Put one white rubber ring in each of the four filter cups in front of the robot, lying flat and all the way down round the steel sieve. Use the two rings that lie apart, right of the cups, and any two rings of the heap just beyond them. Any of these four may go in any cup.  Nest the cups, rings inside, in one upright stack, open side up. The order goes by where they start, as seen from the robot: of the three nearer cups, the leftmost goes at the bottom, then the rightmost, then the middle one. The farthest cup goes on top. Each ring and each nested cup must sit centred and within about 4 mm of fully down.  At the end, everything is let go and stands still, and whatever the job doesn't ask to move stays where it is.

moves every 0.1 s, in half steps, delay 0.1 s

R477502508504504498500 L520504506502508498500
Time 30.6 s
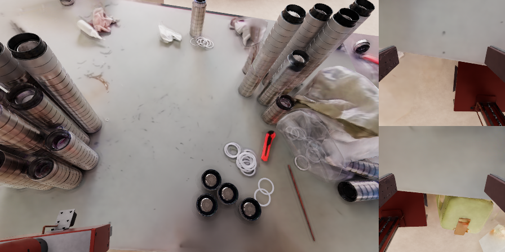C563 R662633236503600499600497505094e689603204 L452627241500600505599499511094e455602196

R456502516508510499500 L538510505502516498500
R421506531514518497494 L571514512506530499500
R396510541518524496494 L595518519508540497500
R380510543520524496494e414500536 L606520522511546495500
R380510543520524496500e413494534 L608522522511546495500
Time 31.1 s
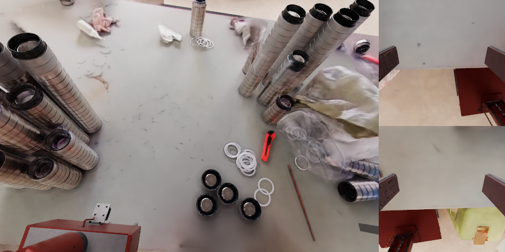C563 R641635244506599511599495487087e675605209 L472629246506599512599496483094e460603195

R381508545523524494494 L611522520511546495494
R381508545523526494495 L611522520511546495494
R381510545522524496494 L611522520511546495495
R378510543520524496500 L610522522511546495500
R377508545520526496495 L612524522510546497500
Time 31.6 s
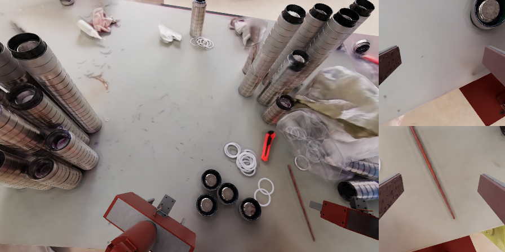C563 R609639257516595528593495463078e647601213 L503634254518597519582496443088e468604195

R379506545522526496500 L611522520512544497500e507488515
R384512542520524496494 L605526520511542495495e501486516
R388516540520522496495 L595532519508542497495
R430528524514514497500 L557538509506526499500
R469536507506504499500 L520544500502508500500
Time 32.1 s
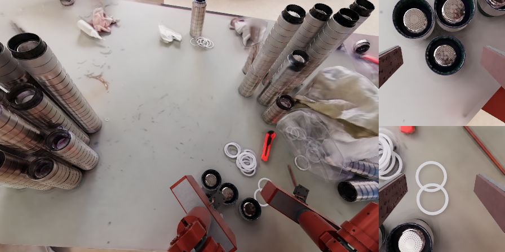C563 R581645268527588540583500445071e622593211 L530641260529593520557500418084e471602198

R492522503 L502530496
R498504500 L497514494e486498503
L495506493e484496505
L495508493
L496506496
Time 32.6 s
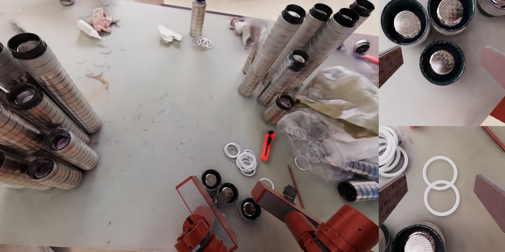C563 R580648268527587540583499444071e619593209 L530644260529594520556500417084e471603198

L496506496
L496504498
L498502498
hold
hold
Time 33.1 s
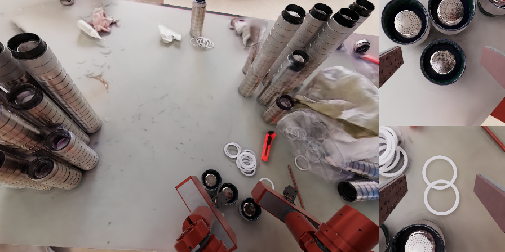C563 R580648267527587540583500444071e619594209 L530645259529594519556500417084e470603197

R496518498 L496516498
R495536493 L494530495
R497550490 L495542493
R495556488 L495550493
R497544492 L494542495e481508490
R498530496 L498532498e484502497
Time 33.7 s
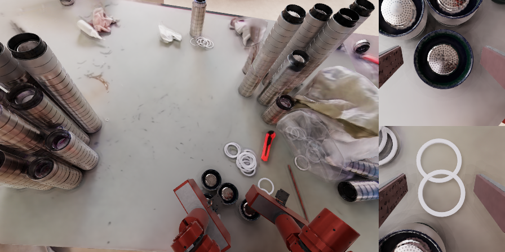C563 R580659265528588540583500444071e618596206 L528654258529594520556500417084e468606194

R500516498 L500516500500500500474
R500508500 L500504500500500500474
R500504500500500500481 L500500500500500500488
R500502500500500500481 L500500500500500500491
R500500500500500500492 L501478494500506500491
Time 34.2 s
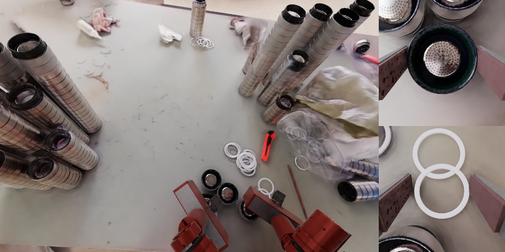C563 R579661266528587540583500444056e618596205 L529656259529594520556500417067e466606194

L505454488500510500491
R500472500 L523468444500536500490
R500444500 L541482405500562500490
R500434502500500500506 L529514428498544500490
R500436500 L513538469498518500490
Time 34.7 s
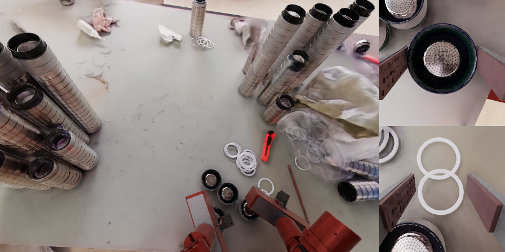C563 R579652265528587540583500444053e618595207 L535651245534594510526501403068e465605195

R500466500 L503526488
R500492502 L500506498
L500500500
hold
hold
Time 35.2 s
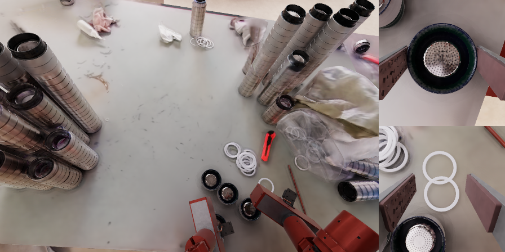C563 R579647266528587540582500443052e618593209 L535655243533594508524499403067e464607193

hold
R500500500500500500518 L500504500
R500500500500500500518 L500508500
R500500500500500500506 L500508500
L500508500
R500518498 L500504500500500500516
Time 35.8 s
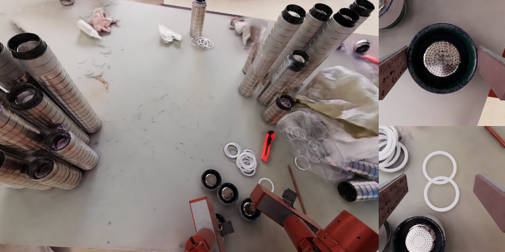C563 R579647266528587540583500443070e618594208 L535655243534594508524500403067e465607193

R498536496 L500502500500500500516e511506493
R499550494 L500500500500500500507e513506493
R498556496
R498546498 L500480500
R500530498 L498460502
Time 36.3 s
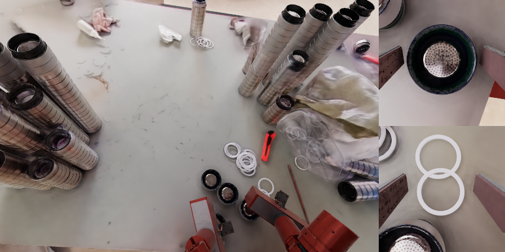C563 R579660265528588540583499444070e618596206 L535654242533594508524499403083e464606193

R500516498 L470454519
R500508500 L442450541
R500504500500500500481 L421470555
R500502500500500500481 L414490559
R500502500500500500492 L436498544
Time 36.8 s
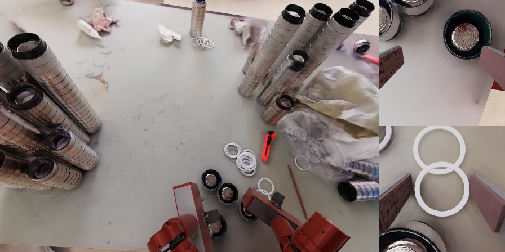C563 R579661265527587540583500444056e618597205 L520647253533594507524499403083e459602198

L455498530
R500472500 L481498514
R500444500 L494500503
R500438500500500500506
R500438500
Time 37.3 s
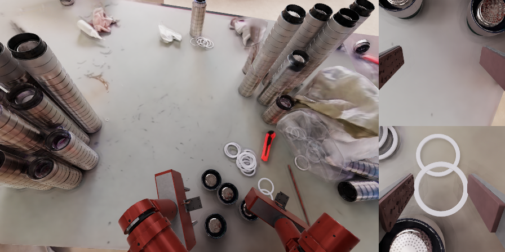C563 R579653264528587540583499444055e618595206 L514646257533594508524499403083e454599199

R500466500
R500492502
hold
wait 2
R483498490500484500500
R465496483500466500500
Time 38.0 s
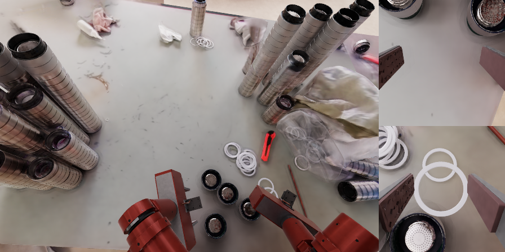C563 R576647264524587542587500451055e619595208 L514646257533594508524499403083e454599199

R438494470500440500500
R417492462500420500500
R408492455500412502500
R408490453500412502500
R406490453500410500500
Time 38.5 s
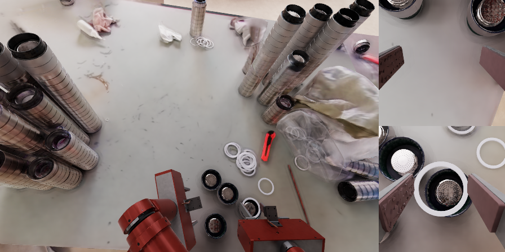C563 R555645254491587548598500518055e624599207 L514646257533594508524499403083e454599199

R408492455500410500500
R408492455500412502500
R414494456500416500500e493492505
R444516471500448500500e491504489
R477538490500480502500
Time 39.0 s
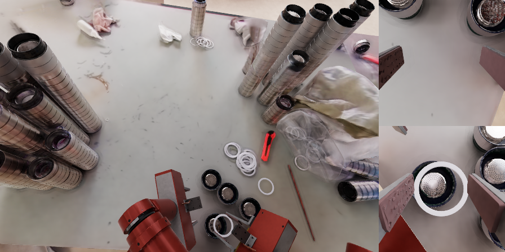C563 R533644244461587530560500580056e627598210 L514646257533594508524499403083e454599199

R490526495500492500500
R498506498
hold
hold
hold
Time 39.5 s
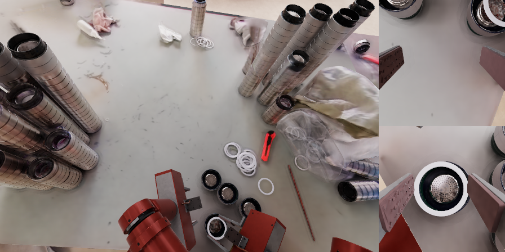C563 R532649242460587528557500582056e626600208 L514646257533594508524499403083e454599199

R500506502
R500512504
R499514506
R501514506
R502508504500500500515
R500502500500500500515e495508488
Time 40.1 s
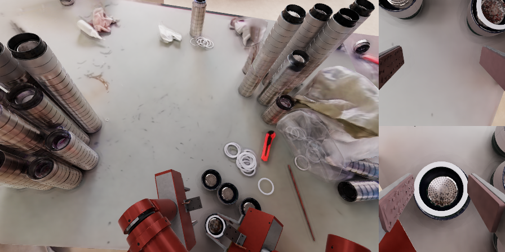C563 R532651244460587528557500582064e626600208 L514646257533594508524499403083e454599199

R500500500500500500506e495508488
hold
R506478505
R513456507500498500500
R557470535500494500500 L526498498
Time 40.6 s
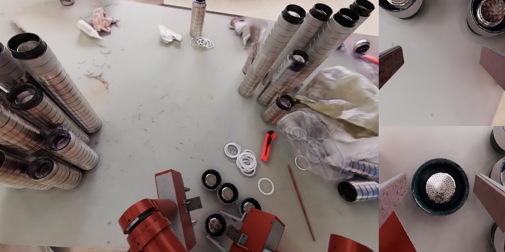C563 R535646245460587527555500583070e632601209 L515646257533594508524499403083e458599200

R597490561500490500500 L550496499
R618506575500492500500 L591494496
R616508573500490500500 L619494497
R618512575498490500500 L633492496
R616510573498492500500e578508501 L633490496
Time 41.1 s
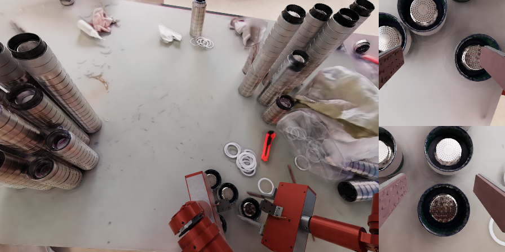C563 R565647264457588523546500589070e652602215 L542645256533594507524499403083e473596203

R614514571500492500500e569508496 L631492494
R610520566500492500500 L629494494e585456518
R567534540 L581516497e545472510
R530546519 L538534499
R508528505 L510528501
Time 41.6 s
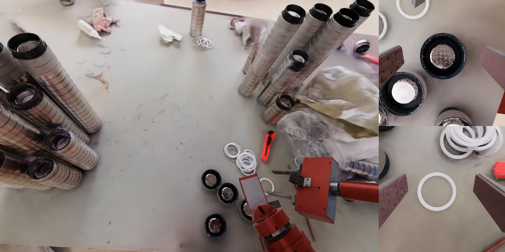C563 R583654275456587521542500591070e664602215 L563648256533594508524500403083e489590206

R502508500 L504506498
hold
hold
R498514498 L502518500
R494528495 L504536498
R494526495 L502538498
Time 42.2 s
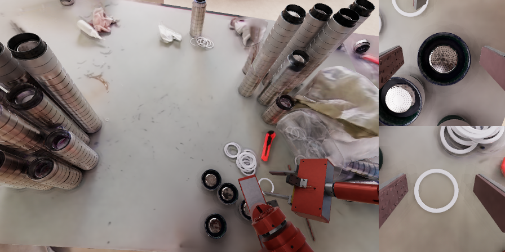C563 R583658275456587521543500590070e664604213 L564653255534594508524500403083e490591205

R498522496 L500534500
R500516498 L500520500500500500475
R500510500 L500506498500500500475
R500504500500498500481 L500500500500500500489
R500502500500498500481 L500500500500500500491
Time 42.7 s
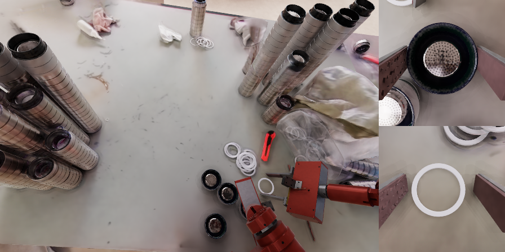C563 R582661275456587521542500591059e663605212 L564656255533594508524500403068e489592204

R500500500500500500493 L500478500500500500491
R500500500500500500495 L500458500500500500491
R500472500500500500495e494500499 L479436492
R502444500500500500495e495492508 L457420482
R500434500500500500505 L420448471e421518503
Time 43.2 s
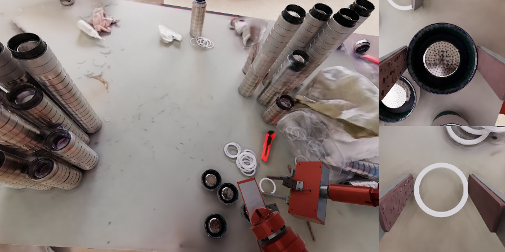C563 R582654274456588520541500591056e663604213 L558642252534594508524500403068e481594203

R500436500 L393478458e401536487
R500466500 L388498456
R500490502 L396504456
L434522474
Re491508491 L473538490
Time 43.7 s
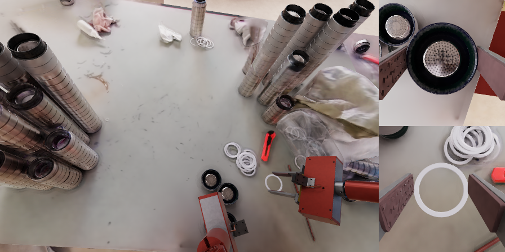C563 R582647274456587520541500591056e662602215 L535642244533594508524500403068e465600200

Re491508491 L492524497e502520480
L498508498e509512489
hold
hold
hold
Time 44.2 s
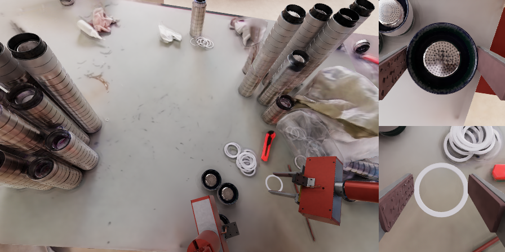C563 R582648274456588520542500591056e662602215 L535645243534594508524500403068e464603197

L500510502
L500522502
L502524500
L500524500
L500516500e509514485
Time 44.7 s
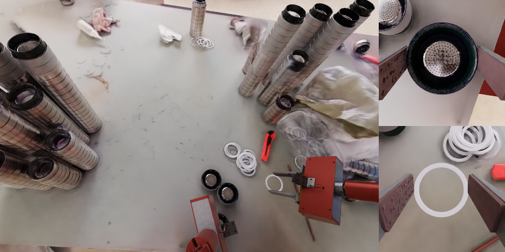C563 R582647274456588520542500591056e661603215 L535649244534594508524500403068e464604196

L500510500e513512487
Re493508491 L500506498500500500515
Re491508491 L500502500500500500515
R479498486500502500500 L500500500500500500507
R462494476500504500500
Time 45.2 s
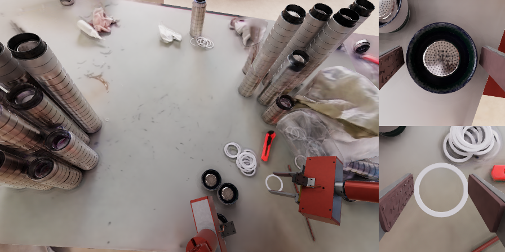C563 R580647273456588521543499590056e656603213 L535651243534594508524500403082e465605195

R433488460500506500500 L498478502
R411484446500508500500 L496458504
R395480436502508502500 L469454533
R393480436502510500500 L442458563
R395482438500510500500 L429474576
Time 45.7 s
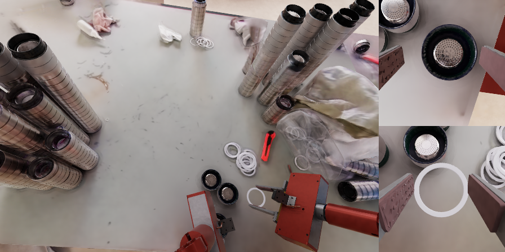C563 R558643260458587525550500587056e643604210 L529643249534594508524500403082e463601198

R394478434500510500500 L425486580
R399482439500510500500 L443492557
R401486441500508500500 L464494539
R437508462 L482496520
R475530486 L496498504
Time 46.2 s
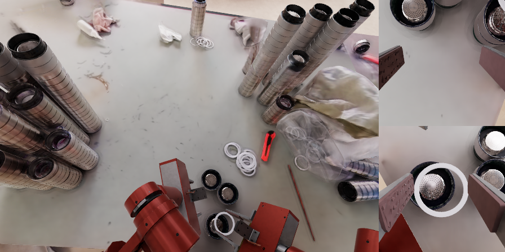C563 R532642244460587528556500583056e624601205 L515642263533594508524499403082e457594204

R494522497
R498504498e502498504
Re503496506
hold
hold
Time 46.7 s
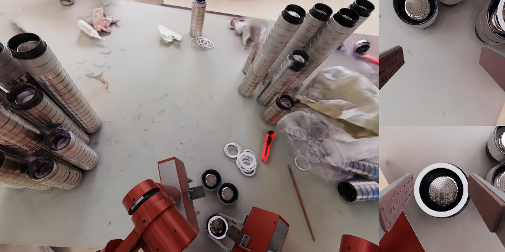C563 R532644243460588527556500583056e623601204 L515642263533594508524499403082e457594204

hold
hold
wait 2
R500510500
R500520500
R500512500500502500514
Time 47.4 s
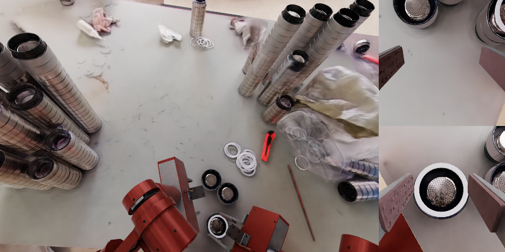C563 R532645244460587527557500583056e623601204 L515642263533594508524499403082e457594204

R500504500500502500514
R500500500500500500506
Re505496511
R502480502e504488518
R505462509
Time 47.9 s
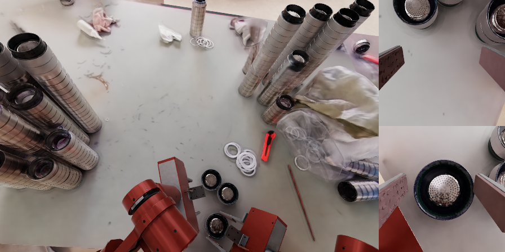C563 R533644244461588527556499583070e625601206 L515642263533594508524499403082e457594204

R528470541500504500500
R552486573498508500500
R564500588496510500500
R568508595496510500500
R570510597496510498500 L524502502500506500500
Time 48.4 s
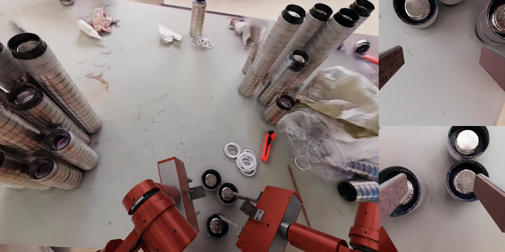C563 R545642262463589528562501579070e630597212 L515642263533594508524499403082e459593205

R568510593498510498500 L546504504500512500500
R568510595498510500500 L582504507500520500500
R570510597496510500500 L609506512500526500500
R564516590496510500500 L617508513500528498500
R559522582498508500500 L616512510500528500500
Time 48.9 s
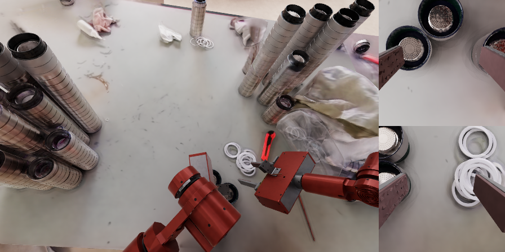C563 R565647289467590528569502573070e637593219 L540644265534594500502499400082e473586210

R532530547e498496502 L572524506502518500500
R511534517e491508489 L532536501500506500500
R500522500 L506526501e500492504
R500504500 L502506498e491492505
hold
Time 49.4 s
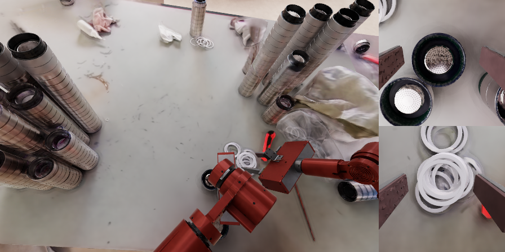C563 R569653293467590528570503571070e638592220 L547650265534594498496499400082e482581212

hold
hold
R500510500 L500514504
R500520500 L499530508
R502520500 L499534506
R500516500 L500530500
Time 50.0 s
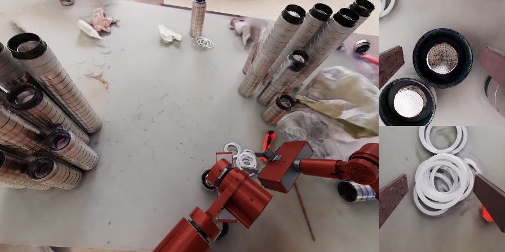C563 R569655294467590529570503571070e638592220 L547654267534594499496500400082e483580213

R500512500 L500518498500502500476e494498501
R500508500 L500506500500500500476e491494505
R500502500500502500481 L502498502500500498489
R500500500500502500482 L500500500500500500491
R500500498500500500493 L500480500500500500491
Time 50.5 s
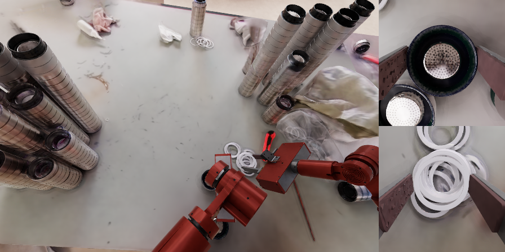C563 R568657294467590529570503571057e637592219 L547656267535594498496499400068e481580213

R500500500500500500495 L500460500500500500491
R500476500500500500495e492498497 L495430491502498500490
R500454500500500500495e492494501 L489410483500494500490
R500450500500500500505 L471436447500482500490
R500448500 L454460413500472500490
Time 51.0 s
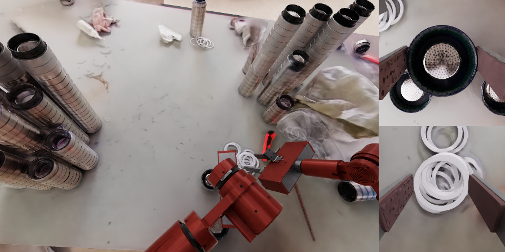C563 R569650293467590529570502572057e637592220 L545637263536593503504501400068e474582212

R500472502 L453482401500472500490
R500490502 L448496405500470502490
L467520439500482500490e478564450
L486538475e504552458
L497522492
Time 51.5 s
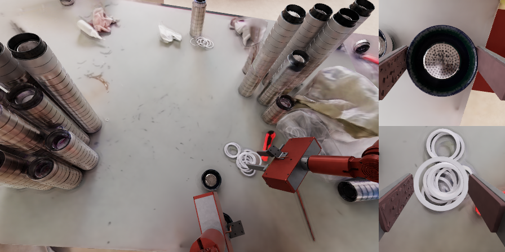C563 R568645293467590529569502572057e636590221 L535640243534594508524500403068e461597203

L500506498
hold
hold
L504510500
L506520501
L504524498
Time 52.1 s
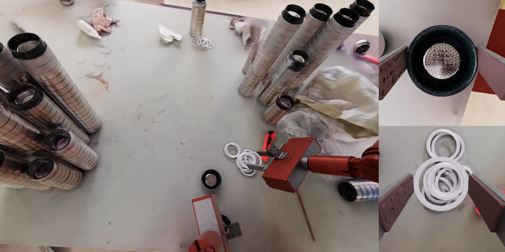C563 R568645293467590529570502572057e636590221 L535642244534594509524500403068e462600200

L502526498e516522481
L500518500e518520482
L500510498
L500504500500500500515
L500500500500500500515
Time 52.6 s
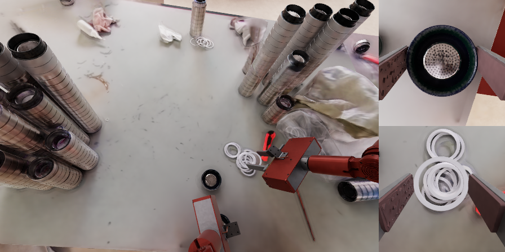C563 R568645293467590529570502572057e636591220 L536646243534594508523500403075e464603197

R488496481e487514485 L500500500500500500507
R473492461502496500500e484522476 Le511506495
R450486429502492502500 L498480502e514500501
R438480408502490502500 L498460502
R429480395502488500500 L471454532
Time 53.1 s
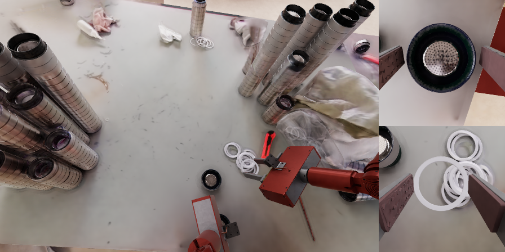C563 R559642280465589529567502574057e632595215 L535643243534594507523499403082e464602198

R427478395504490500500 L444454559
R425476393504490502500 L429468574
R429478395502488502500 L429484576
R429480397502488500500 L444492559
R431482399504490500500e468496479 L462494539
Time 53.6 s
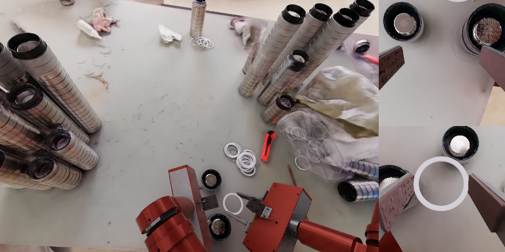C563 R540636252461588528559501581057e624600205 L519636260534594508524499403082e459594204

R455508438502494500500e491502493 L484496517
R481534470 L495498506
R495524491
R498506498
hold
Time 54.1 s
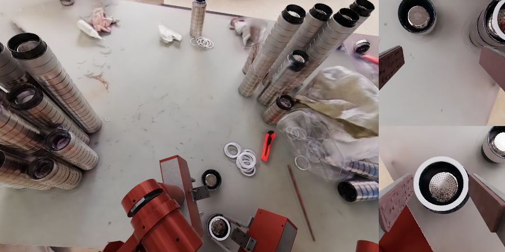C563 R533640242461588527556500583057e621601202 L517636262534594508524499403082e458591206

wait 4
R502508502 L511506511
R506516505 L524510524
R504510502502500500514 L544518544
R500502500502498500514e513496515 L559524558
R500500500500498500506e512492519 L563530560
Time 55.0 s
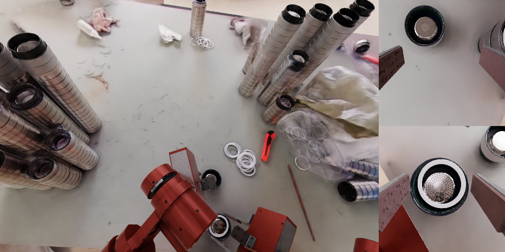C563 R534641243460587527556500583070e622602202 L525640271534594507524499403082e465587209

L559536558
R504482504 L535538531
R505462509500502500500 L515532511
R528476545498510500500 L504518502
R551494577498516500500 L500504500e487490507
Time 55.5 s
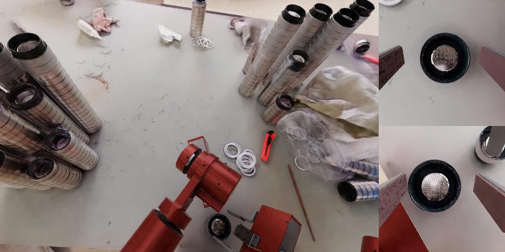C563 R536637247461588528558500581070e624599207 L533648279534594508524499403082e476581213

R566512596498518498500e543486540 Le483488507
R565520598496518498500e541486538
R565522600496520500500
R565522598498520500500
R566520596498518498500
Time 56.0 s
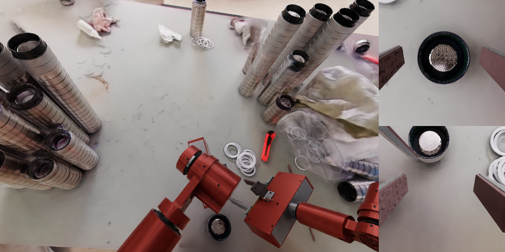C563 R555643275469589532573501568070e632595215 L533648278534594508523499403082e474580214

R563520598496518498500
R560524594498518500500 Le489488507
R557530585498516500500 Le487488507
R532534549498510500500
R510536521
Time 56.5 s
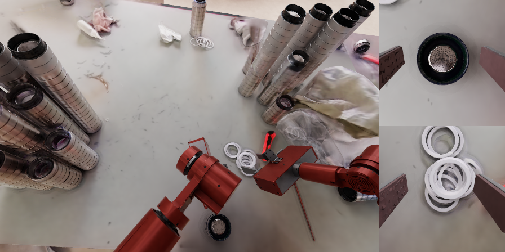C563 R569651295474590534582502558070e635591220 L533648278534594508523500403082e473579214

R501520506
R502504502e495504493
Re494504495
hold
hold
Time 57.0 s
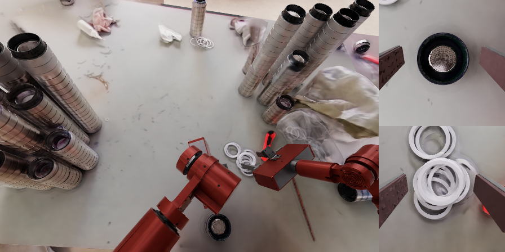C563 R569653295473590534582502558070e634591219 L533648278534594507523499403082e473579215

hold
hold
hold
R500510500 L500518498
R498524498 L500536498
R498522500 L498538498
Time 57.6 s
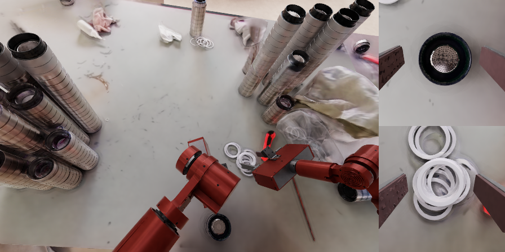C563 R569655295473590534582502557070e634592219 L533651279534594508524500403082e473579214

R500518500 L500534498
R500512500 L500520498500500500476
R500508500 L500506498500500500476
R500504500500500500481 L500500500500500500489
R500500500500500500481 L502500500500500500491
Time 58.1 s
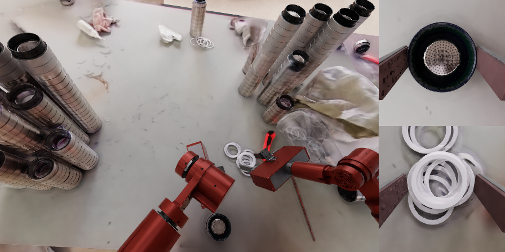C563 R569658295473590534582502557059e634592218 L533656278534594508524500403068e473580214

R500500500500500500493 L500478500500500500491
L500458500500500500491
R498476500 L500428500
R500452500 L500402498
R502448500500500500506e496494502 L501416462
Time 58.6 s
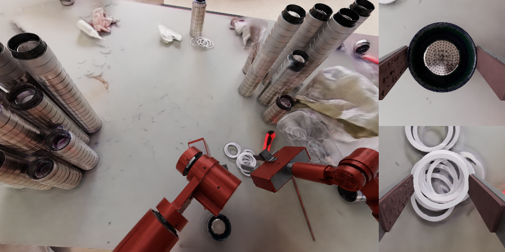C563 R568654294474590534581502559056e634592219 L533642277534594507523499403068e470580214

R500450500e492492501 L503438426
R498474500 L505464400
R498492500 L504482384
L505496382
L504498390
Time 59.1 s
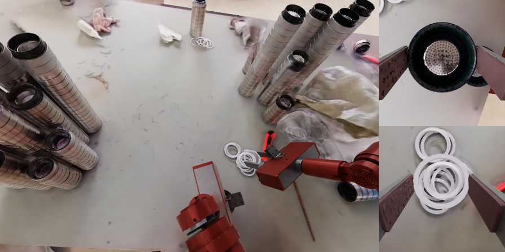C563 R568647294473590534581502558056e633591219 L535631252535593509524500403068e462587209

L502518432e507554463
L501538472e519550466
L501526490
L500506498
hold
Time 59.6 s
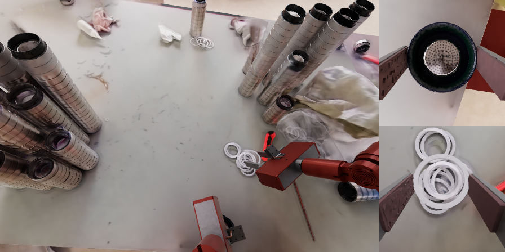C563 R568647294473590534582502558056e633591219 L535637242534594507524499403068e461597203

hold
L500510500
L500520500
L500522500
L500522500e516522481
L500516500e520522482
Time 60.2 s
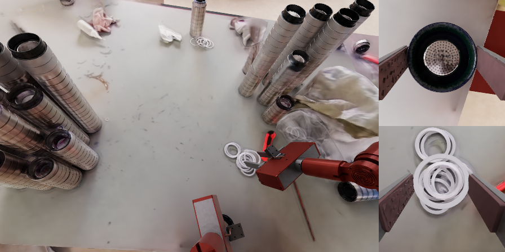C563 R568647294473590534581502558056e633591219 L535640243534594508523500403068e462598201

L502510498
L500504500500500500515
L500502500500500500515
R488494481502496500500 L500500500500500500507
R475486462502492500500 Le513508493
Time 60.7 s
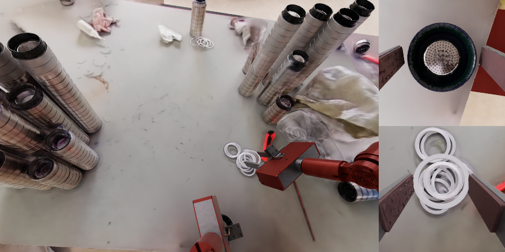C563 R566645292472590535580502560056e632592217 L535641243534594509524500403082e463600200

R456476432502486500500 L498482500e514502499
R440468404502482500500e477530462 L498466500
R431466393502480502500e471528461 L467458511
R429466393502480502500 L436452522
R431464393504480502500 L417470529
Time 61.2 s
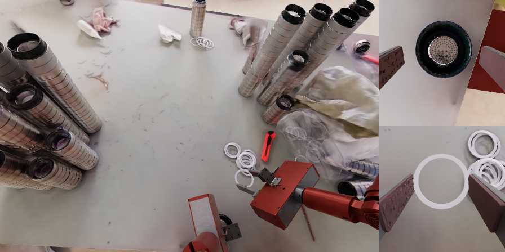C563 R552638270467589532570501571056e628597211 L529633244534594507524499403082e461599201

R433464394504480502500 L411486532
R433466396502480502500 L430494524
R437470400502480500500e471492487 L457496514
R458500434502488500500e490500495 L479498506
R479528470502494500500 L494500503
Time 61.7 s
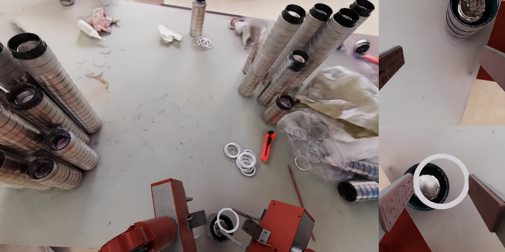C563 R534631244460587528557500582056e621599205 L513631250534594508524499403082e451596201

R495526489
R500506498
R500500500
hold
hold
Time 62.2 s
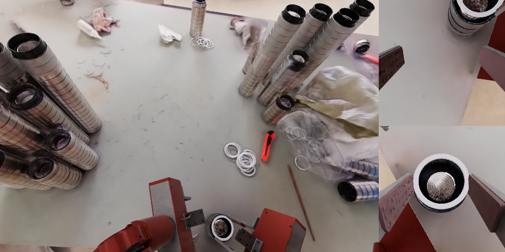C563 R534634242460588527556500583056e621600204 L513631250534594508524499403082e451595201

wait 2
R502510498
R502518496
R502514498500500500514
R500504500500500500514
R500500500500500500506e509494515
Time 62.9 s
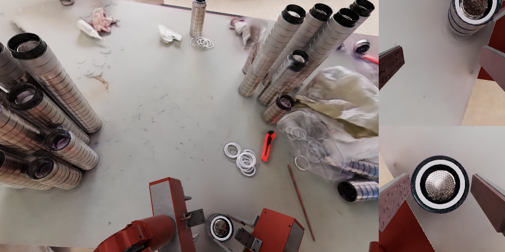C563 R535636243460587528557500582070e621600204 L513631250534594508524500403082e451595201

Re509494515
R506474501
R512448501
R552434501
R590428500
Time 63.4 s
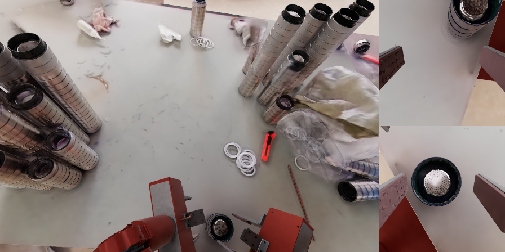C563 R542625242460587527556500583070e624598208 L513631250534594508524500403082e451595201

R584448502
R558470499
R530486501
R508498499
hold
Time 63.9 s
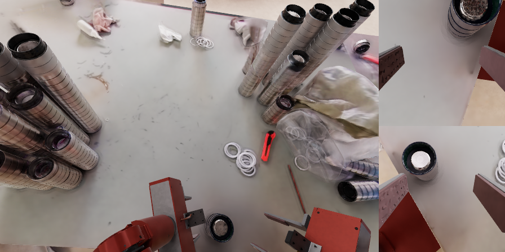C563 R553619243460587528557500582070e630598211 L513631250534594508524500403082e451595201

hold
hold
hold
hold
hold
hold
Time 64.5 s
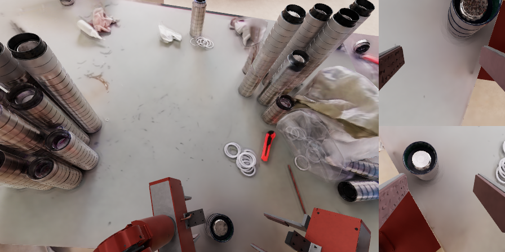C563 R553619242460587527557500582070e630598211 L513631250534594508524500403082e451595201

hold
hold
hold
hold
hold
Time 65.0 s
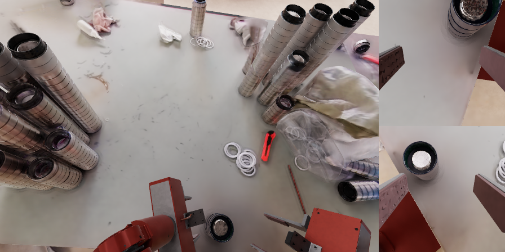C563 R553619242460587527557500582070e630598212 L513631250534594508524500403082e451595201

done
